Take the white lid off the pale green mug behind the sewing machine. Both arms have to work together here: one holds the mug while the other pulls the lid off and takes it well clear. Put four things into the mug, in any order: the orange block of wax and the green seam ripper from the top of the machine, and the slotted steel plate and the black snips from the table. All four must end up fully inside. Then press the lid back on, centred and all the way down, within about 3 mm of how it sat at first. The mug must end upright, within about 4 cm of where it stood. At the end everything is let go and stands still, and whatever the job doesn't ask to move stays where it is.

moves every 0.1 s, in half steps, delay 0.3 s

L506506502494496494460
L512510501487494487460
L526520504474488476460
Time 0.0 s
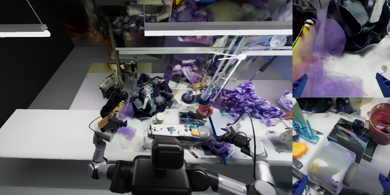C551 R642743358461559570588502547103e634688254 L437741388523558578596501471104e406743292

L537528507465482464470
L549532510457480457482e498468550
L555538510450476452493e498464550
L553540512448474454500
L555544514448474452500
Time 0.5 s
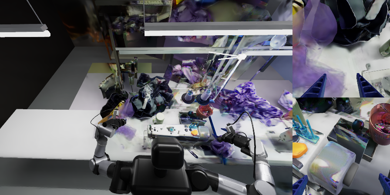C551 R642743358461559570588502547103e634688254 L443746389529568567596475485044e408741300

L559542518448472452500e521490543
L561544517448470452500e519490537
L562548525449468456500
L569550531447468456500
L577552542447462462500
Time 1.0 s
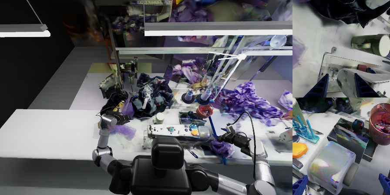C551 R642743358461559570588502547103e634688254 L459757392549577542573438528040e412737312

L582558552445458468500
L587560544446456470500e561500544
L585560536446454472500e559506532
L582562520448454474500
L583560510450452472500
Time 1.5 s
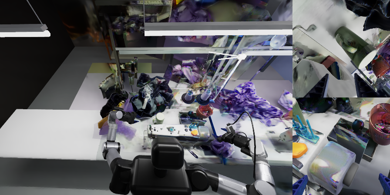C551 R642743358461559570588502547103e634688254 L478771402564573526531445577040e426739323

L575558504454454473500
L568558501456456477500
L558548504469468484500
L552544504481480489500
L539536507490488495500
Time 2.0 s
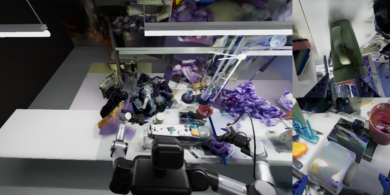C551 R642743358461559570588502547103e634688254 L499786406571566523483485597040e440744326

L533530508496494496500
L517514507
L504506502
hold
hold
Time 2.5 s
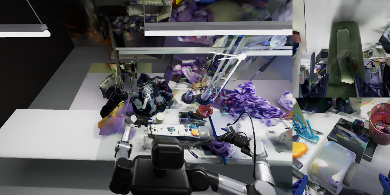C551 R642743358461559570588502547103e634688254 L510795408573564525468500595040e447748325

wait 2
L502506504500500500494
L507512508500498500494
L517526513498496500500
L525538518498496502500
L531536514
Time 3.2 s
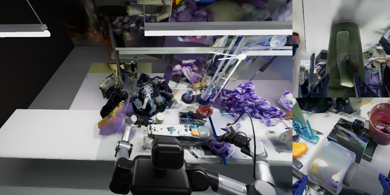C551 R642743358461559570588502547103e634688254 L511796408573564525468500595036e449747326

L531530510
L523522506
L516514505
L508506501
L504502500
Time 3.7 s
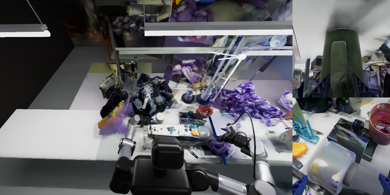C551 R642743358461559570588502547103e634688254 L516803412571565526466499594035e455744330

hold
hold
hold
hold
L502498500500500498465
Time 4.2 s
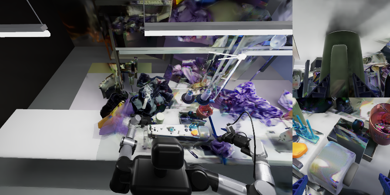C551 R642743358461559570588502547103e634688254 L518805412571565526466500594035e457741332

L502498500500500498465
L500500500500500500478
L500502500500500500478
L500500500500500500478
hold
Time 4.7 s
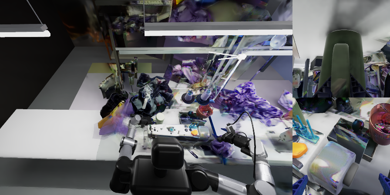C551 R642743358461559570588502547103e634688254 L518805413572564526466500594022e457741332

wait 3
R489486509506496504500 L500492498
R477472516515494507500 L500482498
R454444534529488514500 L498460500
R435424545540482519500 L496444502502502504490
R416406556546478523500 L488426501501510512490
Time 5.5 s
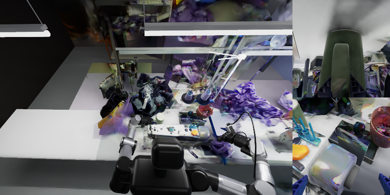C551 R640741359459557571587502549103e634689254 L518804412572565526466501594022e457742332

R406400561548478524500 L480412498499518520490
R394400562544482525500 L466404499504522528490
R390406558538486525500 L461408493507526534490
R382412555532490524500 L463412485511520533490
R378418555528494524500 L466406480516514531490
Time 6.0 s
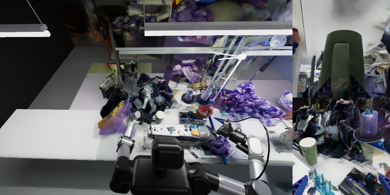C551 R621719372440519578579497562103e636698257 L514789411566573519473499596022e452739333

R369424550522496524500 L468406474524510526490e448484498
R365430548518500525500 L468406474530508524490e441484494
R361434547512502525500 L465422483539508517490
R357438543508504525500 L463432493547508511490
R353448539502506522500 L462450501546504503490
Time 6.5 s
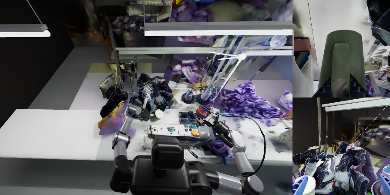C551 R592698388437485576577497564103e637708267 L504766406546586522488481598022e443731336

R346458536497506518500 L467460509548504496490
R341486524491506509500 L471476510540504495490
R339514514482504499500 L477484510532502496490
R353556497469500484500 L484488507522500496490
R368586484460500473500 L490492505514500497490
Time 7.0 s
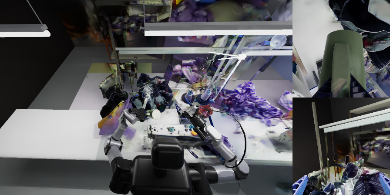C551 R557686400448473581582511556103e633715289 L495753406544573552494445583022e428736327

R396608472457500463500 L496492504508502497490
R407620461455496461500 L498496502
R431614463457496463500 L498496502
R443604466461496465500
R464572481472498474500 L498496502
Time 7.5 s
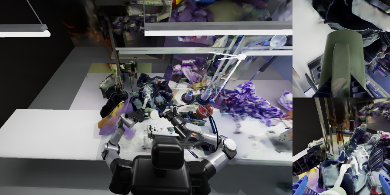C551 R525707398449512586586513549103e622706316 L492751407546564561493434575022e424741320

R473546486483498483500
R490520497493500492500
R496506498
hold
hold
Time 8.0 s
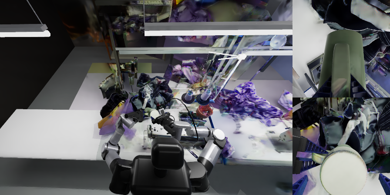C551 R514728391454545577587506549103e610702329 L492751407546564562493433574022e424741320

R500506504
R498512506
R497526512500500502500
R495536516
R494546523498498502500
R486544527
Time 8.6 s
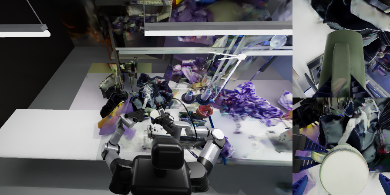C551 R514729392454545577587505549103e609702330 L492751407546564562493433574022e424741320

R488538525
R487528519
R493520515
R495516510
R496508504
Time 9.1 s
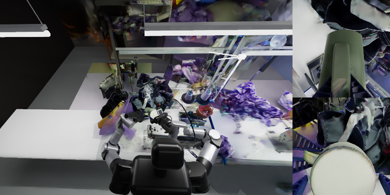C551 R511738398452544576586507550103e607709330 L492751407546564562493433574022e424741320

hold
hold
hold
R500502500500500500476
R500502500500500500476
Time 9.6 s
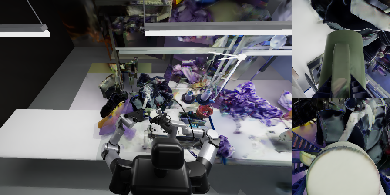C551 R510740400452544576586507550103e605711331 L492751407546564562493433574022e424741320

R502502500500500500486
R502502502500500500486
R500500500500500500486
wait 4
R504496496
R507490491
R509486489
R507484487
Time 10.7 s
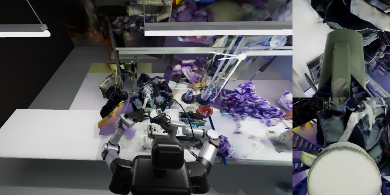C551 R510741400452544576586507550094e606711331 L492751407546564562493433574022e424741320

R514472475500498498490
R523458462
R536460441500480476490
R542470423497464456490
R558478423494456452490
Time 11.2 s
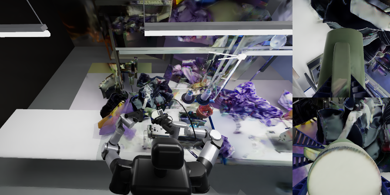C551 R513737395453546575586506550094e609707328 L492750407546564562493433574022e424741320

R571492425490454451490
R592506437487460461490
R600512448484466471490
R613526461476472476490
R612532468474474480490
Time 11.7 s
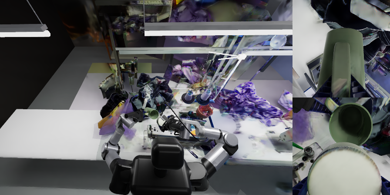C551 R529735375453570553560482578094e621689318 L492750407546564562493433574022e424741320

R612544490468470478490
R609556506464464477490
R586570522466468480490
R566582527471474484490
R531574518483486491490
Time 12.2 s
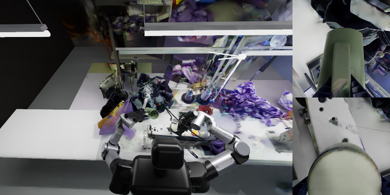C551 R558744366460590519528492596094e628687307 L492750407546564562493433574022e424741320

R511560509494498498490
R500538502
R500526500
R498510502
R498504502
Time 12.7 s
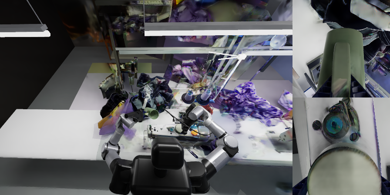C551 R569761369468595498512506599094e623697317 L492750407546564562493433574022e424741320

hold
hold
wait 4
R500492502500500500514
R500484502500500500509
R498462502500500500507
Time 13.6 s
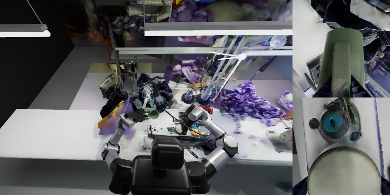C551 R569763369468595498512506599094e623698317 L492750407546564562493433574022e424741320

R498444502
R498446506
R498460504
R498480502
R498492500
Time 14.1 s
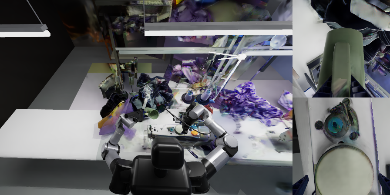C551 R569756370468595497511507599102e622696317 L492750407546564562493433574022e424741320

hold
hold
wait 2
R503480492498504502460
R507464485498510504460
R526474450491534511460
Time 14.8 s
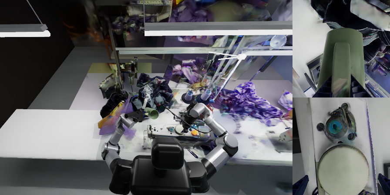C551 R569752370468595498512506599102e622694317 L492750407546564562493433574022e424741320

R543494411481554519468
R566514385476568522480
R571518376474576522492
R592528391467578513500
R607536408462580503500
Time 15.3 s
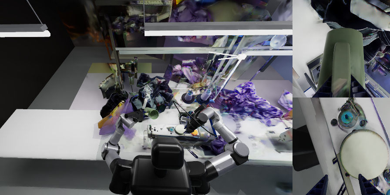C551 R575747357456590500539519590042e629688302 L492750407546564562493433574022e424741320

R621544435457578491500
R633548452453574483500e496492498
R639548478450570478500
R640550492448566474500
R619550503450566478500
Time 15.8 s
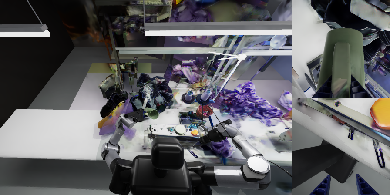C551 R601754335455589506585541533038e629666276 L492750407546564562493433574022e424741320

R601550504453570483500
R568550501457574493500
R540548499462578499500
R507550489466580507500
R481550485473582512500
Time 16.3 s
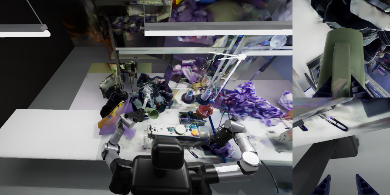C551 R631768331469594484589522459038e635687286 L492750407546564562493433574022e424741320

R464554479477584516500
R452558476481584517500
R452564470483582513500
R454572469483584511500
R462590473484584507500e504480446
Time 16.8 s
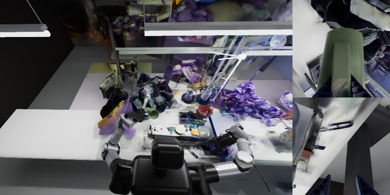C551 R627780330448585492532511406038e636698287 L492750407546564562493433574022e424741320

R472604474486584501500e502496450
R475606486492572499500
R477612488492560499500
R480586498496534500500
R484558499498512500500e496560474
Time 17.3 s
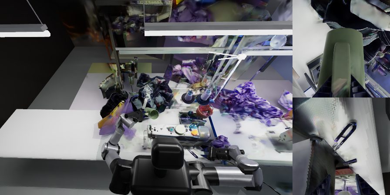C551 R619802327450583526457502410038e638694274 L492750407546564562493433574022e424741320

R497526508e497536484
R500506504
R504502500
R504502498
hold
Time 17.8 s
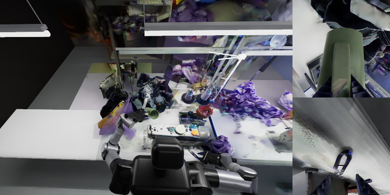C551 R614818327457584534438500422038e637705267 L492750407546564562493433574022e424741320

hold
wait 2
R498504500
R496508500498502500500
R496510502498504500500
R496506504
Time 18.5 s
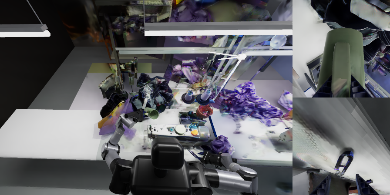C551 R615818327457584534438500422038e637706267 L492750407546564562493433574022e424741320

R496506502500504502500
R496508502
R498510502
R498506502
R500506502
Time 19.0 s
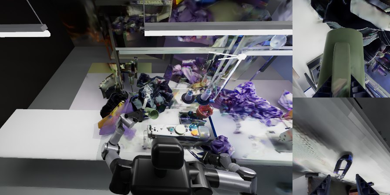C551 R614820327458584534436499423038e637707267 L492750407546564562493433574022e424741320

R500508502
R500510502
R498508502
R498508502
R500506502
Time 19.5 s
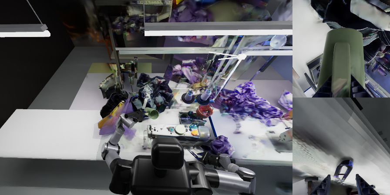C551 R614822327458584535436499423038e637709267 L492750407546564562493433574022e424741320

R500506500
R500504500
R498504502
R498504502
R498506502e497510492
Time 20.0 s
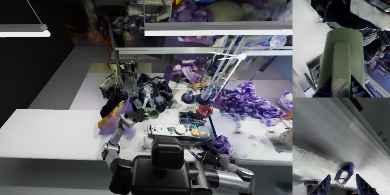C551 R614824327458584535436499424038e637711267 L492750407546564562493433574022e424741320

R500506500
R500500500
R500500500
hold
hold
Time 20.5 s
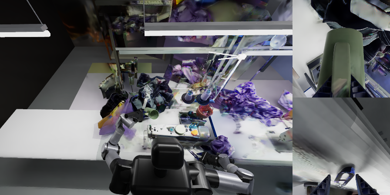C551 R614825328458584535436499423038e636713267 L492750407546564562493433574022e424741320

hold
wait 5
R500502500500500500478
R500502500500500500478
R500500498500500500487
R498500498500500500495
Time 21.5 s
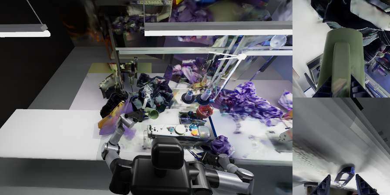C551 R614825328458584535436499424033e636713266 L492750407546564562493433574022e424741320

R498500498500500500495
R500500498500500500495
R500500498500500500505
hold
hold
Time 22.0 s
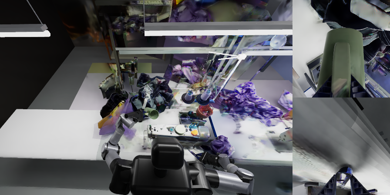C551 R614825328458584535436500424021e636712267 L492750407546564562493433574022e424741320

hold
R502486498
R504474498
R510446497500496500500
R510426493498492500500
R499404486486468503500
R484388479475444508500
R451390486479434510500
R415402486483434515500
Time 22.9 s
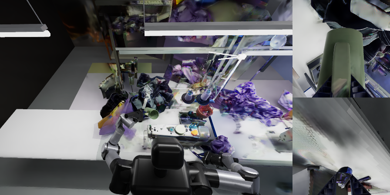C551 R615813325455585529441496420021e637702268 L492750407546564562493433574022e424741320

R384410483488434521500e502528522
R383416489492436521500
R379420491492440523500
R377420493494442523500
R379420497495450516500
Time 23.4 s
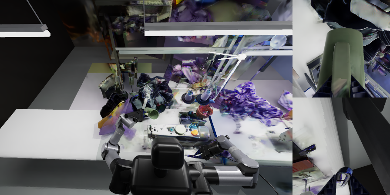C551 R596788317441579481496474403021e637696279 L492750407546564562493433574022e424741320

R382418507497458512500
R388416524498474506500
R393416538500488500500
R404414559505506492500
R411414575509522485500
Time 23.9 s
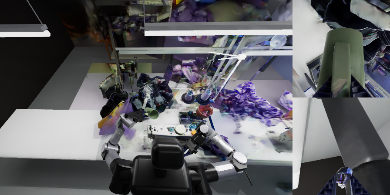C551 R566768316445567451540469413021e633710294 L492750407546564562493433574022e424741320

R425416594512540477500
R438420603516552471500
R450426610518560467500
R456428610518564467500
R458428609520564466500
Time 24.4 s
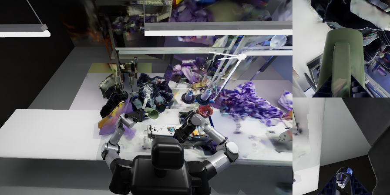C551 R543747334446577465516468407021e625706312 L492750407546564562493433574022e424741320

R460428607520564466500
R460432609518564467500
R456434612518564467500
R453482596510540479500
R452528576505516492500
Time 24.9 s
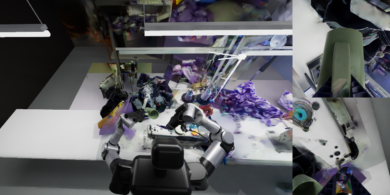C551 R534732360463593502456484412021e615690324 L492750407546564562493433574022e424741320

R466552559500506496500
R467544545
R473540542
R473542540
R471542540
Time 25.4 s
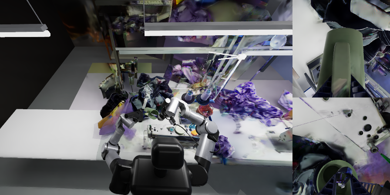C551 R522733384482597518430500428021e591684337 L492750407546564562493433574022e424741320

R471544540
R476538534
R482530529
R489514519
R496502506
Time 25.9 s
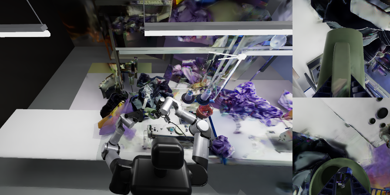C551 R514744394482597518430500428021e582689341 L492750407546564562493433574022e424741320

R500496502
R500496502
R500496502
R500496502
hold
R509486489500500500514
R516474479500500500507
R525450458504482502500
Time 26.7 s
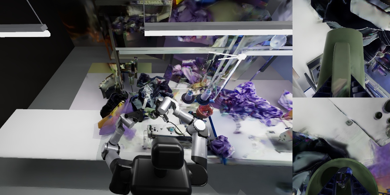C551 R512747396482597518430500429021e580691341 L492750407546564562493433574022e424741320

R532432443508464501500
R520438446514440499500
R502454452518420499500
R473466432524416502500
R452468415528420504500
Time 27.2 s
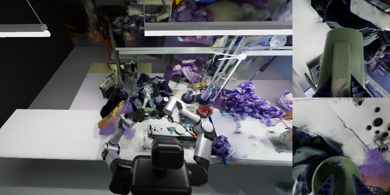C551 R518736388478596519445503417028e589687339 L492750407546564562493433574022e424741320

R437474408526426496500
R440476418525438490500
R454502453516464493500
R473528488506486498500
R490526503
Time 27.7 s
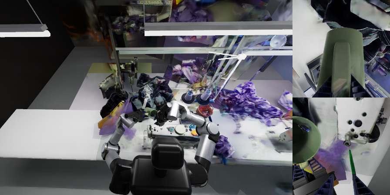C551 R509727370467592520511525404028e594687337 L492750407546564562493433574022e424741320

R496510498
hold
hold
R496506500500500500506
R494512502500500500506
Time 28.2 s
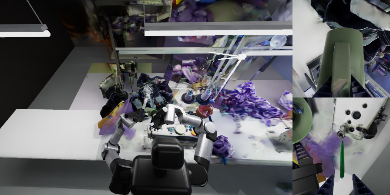C551 R504730366466592520523529407028e591687338 L492750407546564562493433574022e424741320

R490526505
R484536507500500498500
R486536505
R490530505
R494520504
R494514502
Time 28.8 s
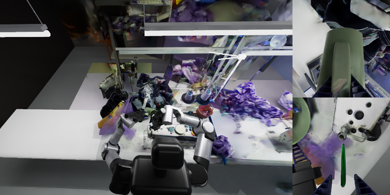C551 R501735368467592521523530407033e589689339 L492750407546564562493433574022e424741320

R498508502
R500506500
hold
hold
hold
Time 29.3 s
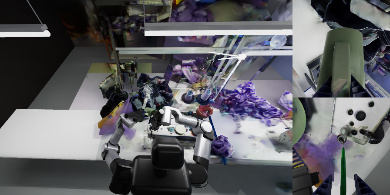C551 R500739368467592521523529407033e588691340 L492750407546564562493433574022e424741320

R500502500498500500466
R500500500498500500466
R500500498500500500479
R500500500500500500494
R500500500500500500494
R500500500500500500494
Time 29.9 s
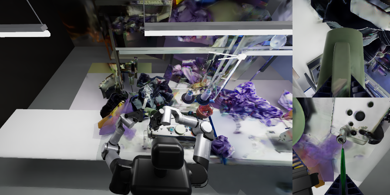C551 R500739368467592520523529407006e588692340 L492750407546564562493433574022e424741320

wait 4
R500488496
R497476492
R499450488502496502494
R503436486504496502494
R548442519525480510494
R588458550544462519494
R608482572550462518494
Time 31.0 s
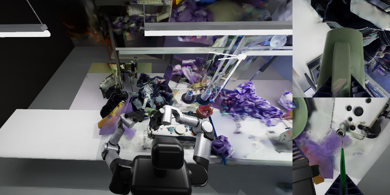C551 R500735367466592520524529407006e588689339 L492750407546564562493433574022e424741320

R598494573549462516494
R541526565529480510494e542560471
R488554557506498504494e483554513
R461554541
R473548540
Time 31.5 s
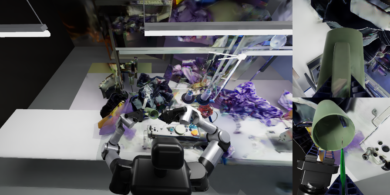C551 R519725380446575538543563436006e613695327 L492750407546564562493433574022e424741320

R473544538
R473546538
R473546538
R473544538
R476538532
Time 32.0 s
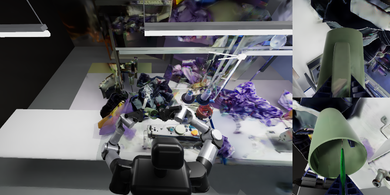C551 R513738393445573540543566438006e606706331 L492750407546564562493433574022e424741320

R482528525
R491514513
R496504504
hold
hold
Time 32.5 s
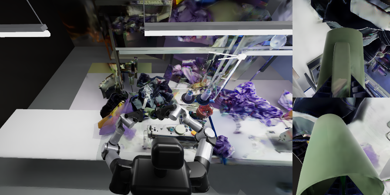C551 R507748401445573540543566438006e599710335 L492750407546564562493433574022e424741320

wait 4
R509486487500500500514
R518472477500500500507
R534450447504494500500
R546436420508490499500
R538468391530466494500
R523510372549440490500
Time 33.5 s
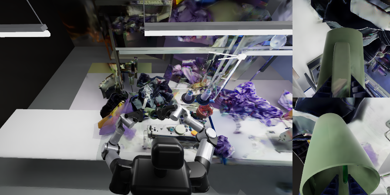C551 R509744397445573540543566439014e602709333 L492750407546564562493433574022e424741320

R522544360553432486500
R528550362553436486500e578526396
R543574372547448484500e573516382
R560596387539462483500
R573616408525480482500
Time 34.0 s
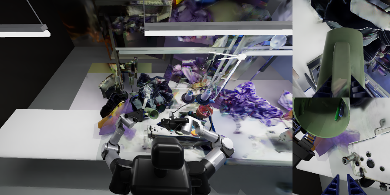C551 R518742369433563539565575489013e623708315 L492751407546564562493433574022e424741320

R581624424515494483500
R588628437513500481500
R590628441510504479500
R596626447514504473500
R601622452518504467500
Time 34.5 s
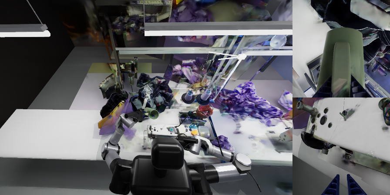C551 R535767347434562543574561527013e636706286 L492751407546564562493433574022e424741320

R609616462525502456500
R618612465530500448500
R600608474527500454500
R581608482521500462500
R542584495512500479500
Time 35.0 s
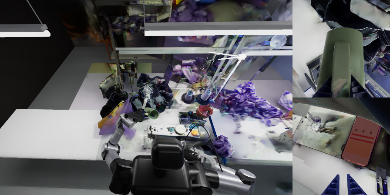C551 R561798338455568558589526537013e635712263 L492751407546564562493433574022e424741320

R514562499502502494500
R500526506
R502508502
hold
hold
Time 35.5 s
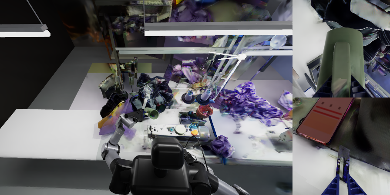C551 R574818336470568567592501539013e626727247 L492751407546564562493433574022e424741320

R498504502500504498523
R496508504500508498523
R492514507500512500513
R491520509500516500500
R494522504500514498500
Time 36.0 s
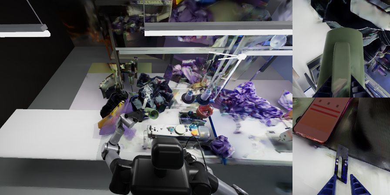C551 R574819336472569567593500538027e625729247 L492751407546564562493433574022e424741320

R496518502500508500500
R500514500
R500512500
R500506500
hold
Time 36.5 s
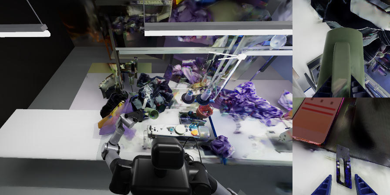C551 R573824337479568570596500528035e618737244 L492751407546564562493433574022e424741320

hold
hold
R502502500500500498474
R502502500500500498474
R502502498500500500485
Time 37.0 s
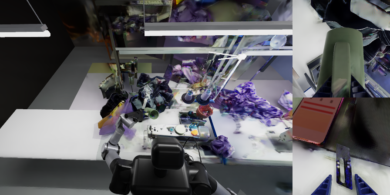C551 R573824338479568570596500528035e618738244 L492751407546564562493433574022e424741320

R502502498500500500489
R502500498500500500489
R502500498500500500489
hold
hold
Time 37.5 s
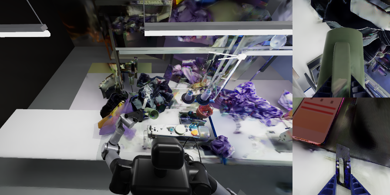C551 R573824338479568570596500529020e618737243 L492751407546564562493433574022e424741320

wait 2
R500488496
R502476494
R495448490498498502490
R491428487498496504490
R447414482491478515490
R408412475480462526490
R384408483478452530490
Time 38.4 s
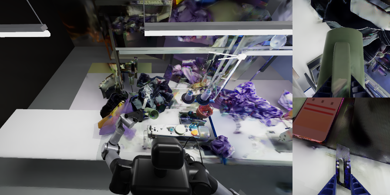C551 R573818335479569569596500529020e622731245 L492751407546564562493433574022e424741320

R379412485478450532490
R377410495484458533490
R382410503488466531490
R380410505492472533490
R383408513494478533490
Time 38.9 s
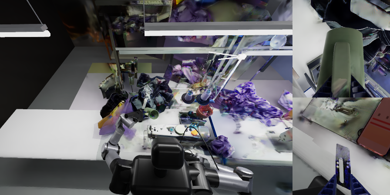C551 R549798328443571541578531555020e636712270 L492751407546564562493433574022e424741320

R383408517496484532490
R385408523498488530490
R394406532496494528490
R403400543496498526490
R431398567495510514490
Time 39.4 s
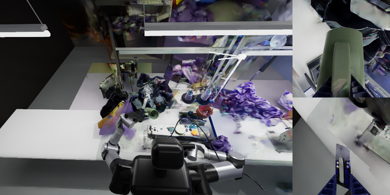C551 R522778330420555523555553565020e635712290 L492751407546564562493433574022e424741320

R454396586494518504490
R490400603495526492490
R518410611491532485490
R541418615490534477490
R551426617490536473490
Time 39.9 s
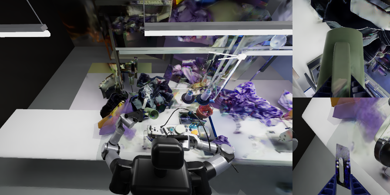C551 R502755343413544524549566557020e625721307 L492751407546564562493433574022e424741320

R555428616492538471490
R557430614490538471490
R528464604493528481490
R499500594495518488490
R481534566495508492490
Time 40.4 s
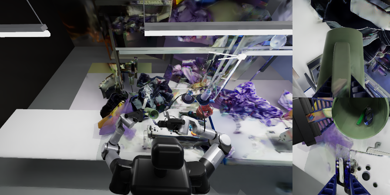C551 R515736375441567544580554525020e616704324 L492751407546564562493433574022e424741320

R472538548
R467542539e461534521
R469542538e463534519
R474536530
R478528526
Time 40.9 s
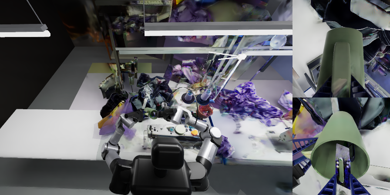C551 R514739394452574548587548513020e603701333 L492751407546564562493433574022e424741320

R485514513
R494502504
R496496500
R496496500
R496496500
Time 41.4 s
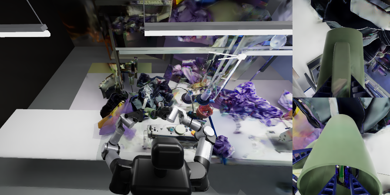C551 R509747400452574547587548513020e597706336 L492751407546564562493433574022e424741320

R496496500
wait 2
R507486489502498500514
R514474479502498500507
R539454455498502500500
R555442436496506498500
R593456429487520491500
R619482425479532484500
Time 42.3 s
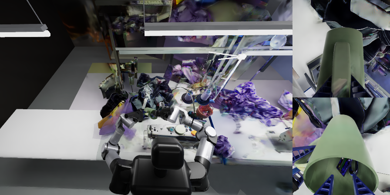C551 R511743397452574548587548514028e600704335 L492751407546564562493433574022e424741320

R633492428475538482500
R631492428475540484500
R633490432475548490500e554470444
R633488434475552494500e555472434
R640500439480562496500
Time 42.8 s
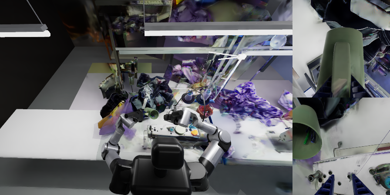C551 R539736379472586543591538483027e615694324 L492751407546564562493433574022e424741320

R642508447485570493500
R643532453493574484500
R640548461498578476500
R614568471498562476500
R591576481499546480500
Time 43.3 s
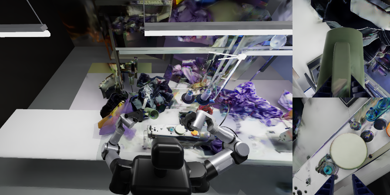C551 R575736364500593536567526431027e628686307 L492751407546564562493433574022e424741320

R553566490497524490500
R524552496498508496500
R508526499
R502510496
hold
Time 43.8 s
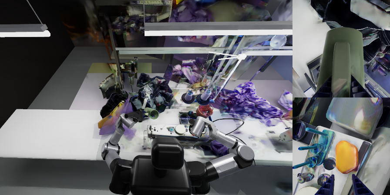C551 R599751360529591530535519408027e631686300 L492751407546564562493433574022e424741320

hold
R500508500498500502534
R500516500498500502534
R502528500498502500522
R500540502498502500505
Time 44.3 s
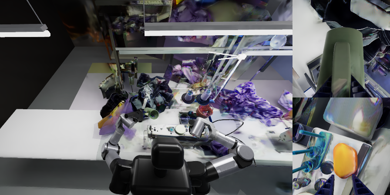C551 R599753360529591529535518408033e631687300 L492751407546564562493433574022e424741320

R502538502
R506532504
R506522504
R504516502
R504506502
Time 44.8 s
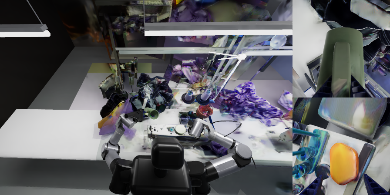C551 R599760361529592528534518408061e632690301 L492751407546564562493433574022e424741320

R502504502
R502504502
R504504500
R504504500
R502504500
R502504500
R504504500
R504504500500500500468
R502504500500500500468
R501502508502500500478
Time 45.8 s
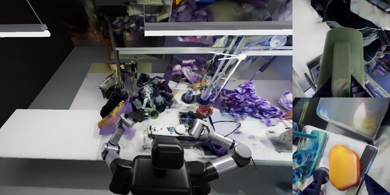C551 R600762361529592528534518408062e632691301 L492751407546564562493433574022e424741320

R495498508502500502488e498506506
R497496508502500502488
R497498508504500502488
R497498508
R497498508
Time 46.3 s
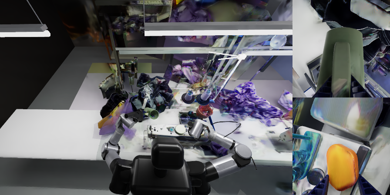C551 R601763359530592526534515407042e632691300 L492751407546564562493433574022e424741320

R497498508
R497498508
R497498508
R497498508
R497498508
R497498508
R494486506
R492474507
R488450501500498502490
R486436495500496502490
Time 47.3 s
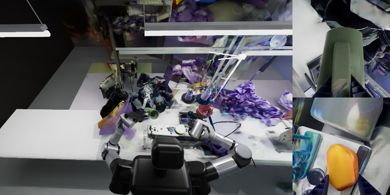C551 R601763359530592526534516407042e632691300 L492751407546564562493433574022e424741320

R448426506503480514490
R410426509500466526490
R387432516501458534490
R377440521501456536490
R374450528503458534490
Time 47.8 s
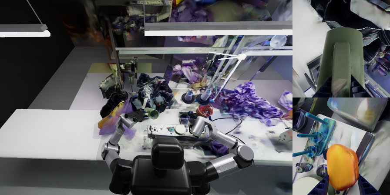C551 R592749359519594529542518411042e631687301 L492751407546564562493433574022e424741320

R372454534503462534490
R373462540500466532490
R373466548502470530490
R376472555502472528490
R378476561500474528490
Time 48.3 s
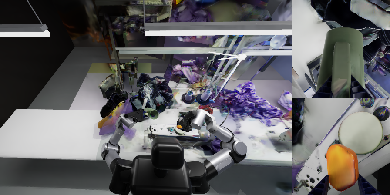C551 R559736365479593529564535432042e625690312 L492751407546564562493433574022e424741320

R383482569500478528490
R385486573500482526490
R411512569499488516490
R433532563499494510490
R458544551
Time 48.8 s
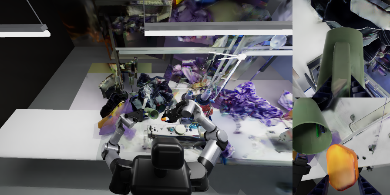C551 R527730380449584521568553450042e609698330 L492751407546564562493433574022e424741320

R469542542
R479534536
R480528528
R491514515
R498504506
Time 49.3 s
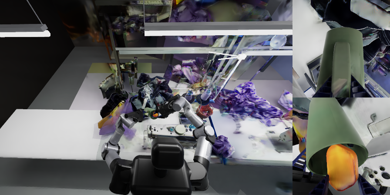C551 R513739393443580518566558453042e594703338 L492751407546564562493433574022e424741320

hold
hold
hold
hold
R509486489502500498514
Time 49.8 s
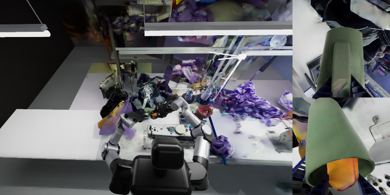C551 R511742396443580518566558452042e591704339 L492751407546564562493433574022e424741320

R516474477502500498507
R529464458511480487500
R536462443522460476500
R540470443532444468500
R544484447537434463500
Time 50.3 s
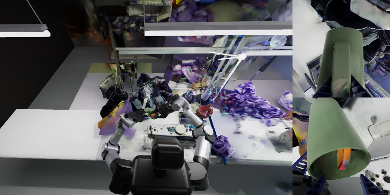C551 R513738393445582518569557455050e594702338 L492751407546564562493433574022e424741320

R572500448537430465500
R597510451536426469500
R621522453530424474500 L496498500496502500490
R633530454526422478500 L490496501492504499490
R632534464523422482500 L478490506484508497490
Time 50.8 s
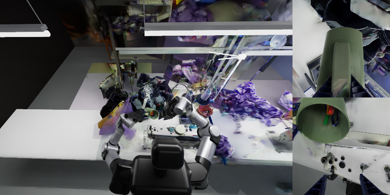C551 R528734380460590518591537518049e601695334 L492751407546564562493433574022e424741321

R622536471521422486500e575498426 L470488506476512496490
R601538482515428491500e556498438 L473500512467512492490
R587542489512436493500 L481516513461512491490
R552544492506462498500 L513548511465504489490
R528542496502484500500 L545570511469498488490
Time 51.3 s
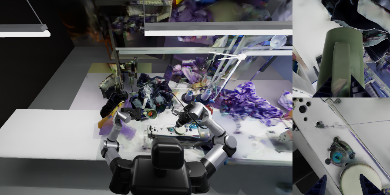C551 R560741371464592513555510583049e621696319 L488750407552571547498445584022e424735325

R508526497500492500500 L560584503473494486490
R504510498 L559578506479490484490
Re502486496 L556582504479484482490
Re502484496 L556586504476482480490
L556586504476478474490
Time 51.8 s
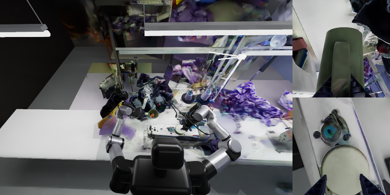C551 R570749370463593507532505595049e626698313 L496764410561574527494470595022e433733332

L554586504476476470490
L544588501480478473490
L538588501482480479490
L524578500487488487490
L512568499493494492490
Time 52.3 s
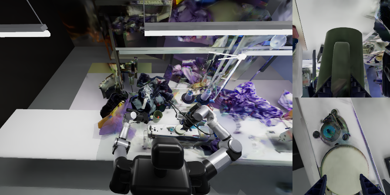C551 R570749370463593507532505595049e626697312 L510786411572565525473493596022e444742330

L504542504
Re502486498 L504528500
Re502486498 L502514502
L504508500
L504502500
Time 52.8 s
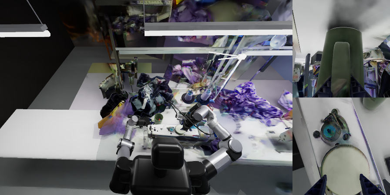C551 R570750370463593507532506594049e626696312 L514803411575561527465502594022e452744329

hold
hold
hold
hold
hold
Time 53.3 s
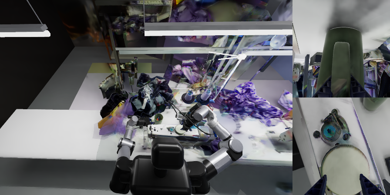C551 R570750370463593507532506595049e626695312 L514804412575560527465502593022e453743330

hold
R500504500500500500540
R500508500500500500540
R502520500500500500540
R502530500498500500522
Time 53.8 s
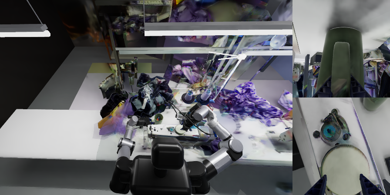C551 R570750370463593507532505594055e626695312 L514804412575560527465502594022e453743330

R502538498498500500509
R502542500
R502542496
R500540496
R500534498
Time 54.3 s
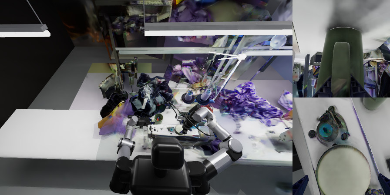C551 R570755370462592508533506594102e626697311 L514804412575560527465502594022e453743330

R500528498
R500520498
R500516498
R500508498
R500504498
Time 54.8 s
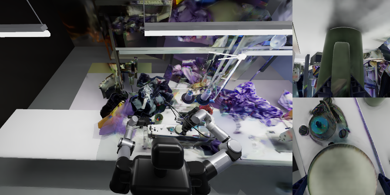C551 R570763370462592507533506594102e627700311 L514804412575560527465502594022e453743330

hold
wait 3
R498502498500500500477
R498500498500500500477
R500500500500500500486
R500500500500500500486
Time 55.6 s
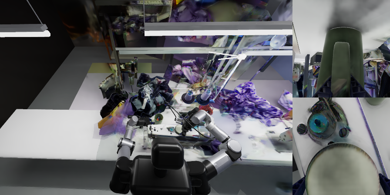C551 R570765370462592507532506594098e627700311 L514804412575560527465502594022e453743330

R500500500500500500486
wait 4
R500486500
R500474500
R492444503500504500490
R488422503500506502490
R452404504497520508490
R420400502493536513490
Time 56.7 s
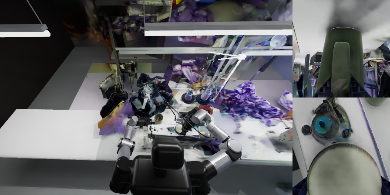C551 R570763369463592506532506595094e627700311 L514804412575560527465502594022e453743330

R397402514493540511490
R393408524493544509490
R396424552494548500490
R405436575495548490490
R419494590499542488490
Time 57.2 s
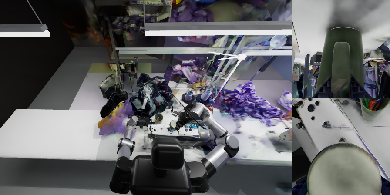C551 R556741370459591510554515583094e621693318 L514804412575560527465502594022e453743330

R433544599505538488490
R457590589505530488490
R464600581507522489490
R476614576505520490490
R475618572505516490490
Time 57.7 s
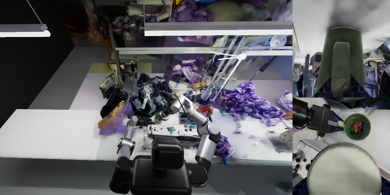C551 R531737392473593525585511552094e595689337 L514804412575560527465502594022e453743330

R486614555505514492490
R493608537504510496490
R499578518502506498490
R500552504e490538499
R500522502e496522498
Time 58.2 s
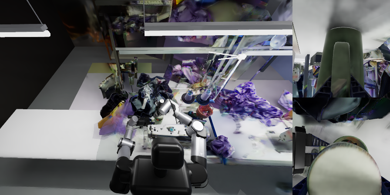C551 R525765409484593534592501540094e579699342 L514804412575560527465502594022e453743330

R500510498
hold
hold
hold
hold
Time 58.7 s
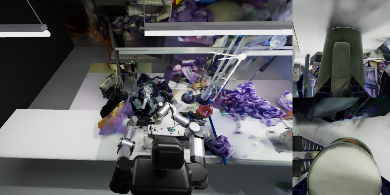C551 R525775411486593535592500538094e577706342 L514804412575560527465502594022e453743330

R500502504502500502490
R500504506504500502490
R502508504506500502490
R502510502
R502510502504500502490
R502510504506500504490
R502510504506500504490
R502510502
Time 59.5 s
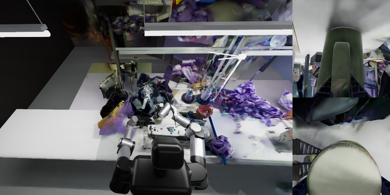C551 R525776412484591538593500538094e579707341 L514804412575560527465502594022e453743330

R500508502504498502490
R502510504506500502490
R502512504506500502490
R500510502506500502490
R502510500
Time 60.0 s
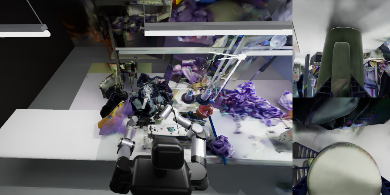C551 R525778413482589543592500538094e582709341 L514804412575560527465502594022e453743330

R500510498
R500508500
R500508500
R500510500
R498508504
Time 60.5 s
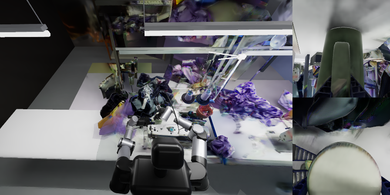C551 R525780414481587546592500538094e584711340 L514804412575560527465502594022e453743330

R499504508
R497502508
R496504504490500497490
R498504502479498494490
R500504504483500493490
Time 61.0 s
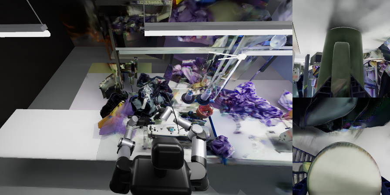C551 R525781415482587546593500538094e582711340 L514804412575560527465502594022e453743330

R500506504492502497490
R500506500496502498490
R500506500
R500506500
R500508498
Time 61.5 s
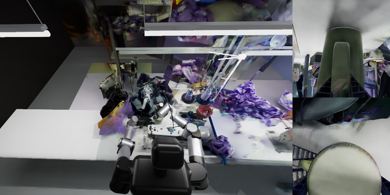C551 R525783415485592535592500539094e573710342 L514804412575560527465502593022e453743330

R500510500
R500512500
R500510500
R500510500
R500512500
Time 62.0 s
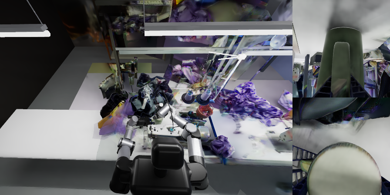C551 R525785415485593535592500538094e572711342 L514804412575560527465502593022e453743330

R500510500
R500510500
R500514498
R500514498
R500512496
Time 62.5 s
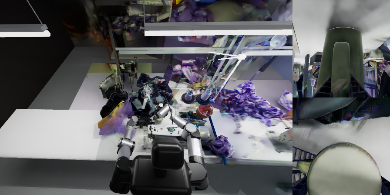C551 R525786415485593535592500538094e572711342 L514804412575560527465502593022e453743330

R500510496
R500510494
R500500500
hold
hold
hold
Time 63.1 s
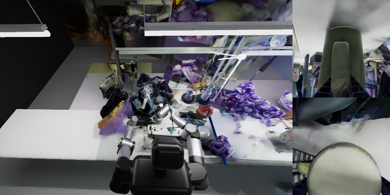C551 R525786416485592535592500538094e571712342 L514804412575560527464502593022e453743330

hold
R500496500502500500514 L496498498500500500515
R500492500502500500510 L494496498500500500515
R498478498500500500508 L486490497500500500512
R500466498 L476486496
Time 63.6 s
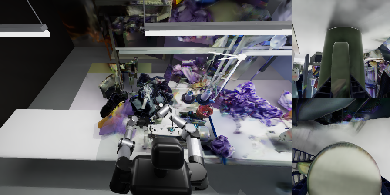C551 R525786416485592535592500538094e571711342 L514804412575560527464502593022e453743330

R498442502 L461476491
R498428500 L453468487
R496426502 L451466490
R496434500 L457468491
R498454500 L469476494
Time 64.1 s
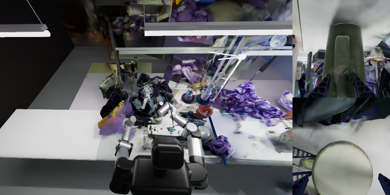C551 R525778415486593535593500538102e572708342 L509800409576560526466503594035e448746327

R498470500 L480486498
R500486500 L488494501
R500494500 L492498503
L496498502
L496498502
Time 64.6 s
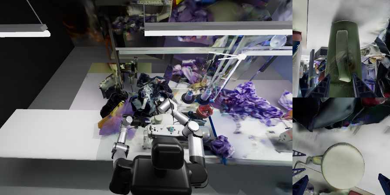C551 R525766415486592535593500538102e573701343 L502794407575560526466502594035e441748323

L496500504
L494500504
L496500502
hold
hold
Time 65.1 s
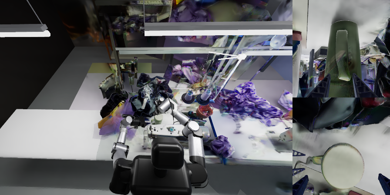C551 R525766416485592535592500538102e573701343 L502794406576560526466502594035e440748323

hold
hold
hold
hold
hold
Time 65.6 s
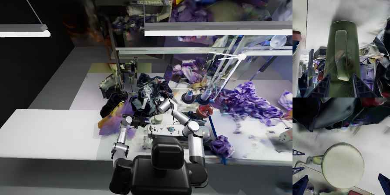C551 R525766415485592535592500538102e573701343 L501794407575560527465502594035e440748323

hold
hold
hold
hold
hold
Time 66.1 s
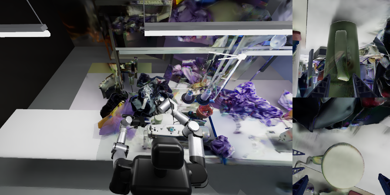C551 R525766415485592535592500538102e573701343 L501794407575560527465502594035e440748323

hold
hold
hold
hold
hold
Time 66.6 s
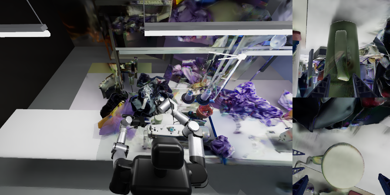C551 R525766415485592535592500538102e573701343 L501794407575560527465502594035e440748323

done
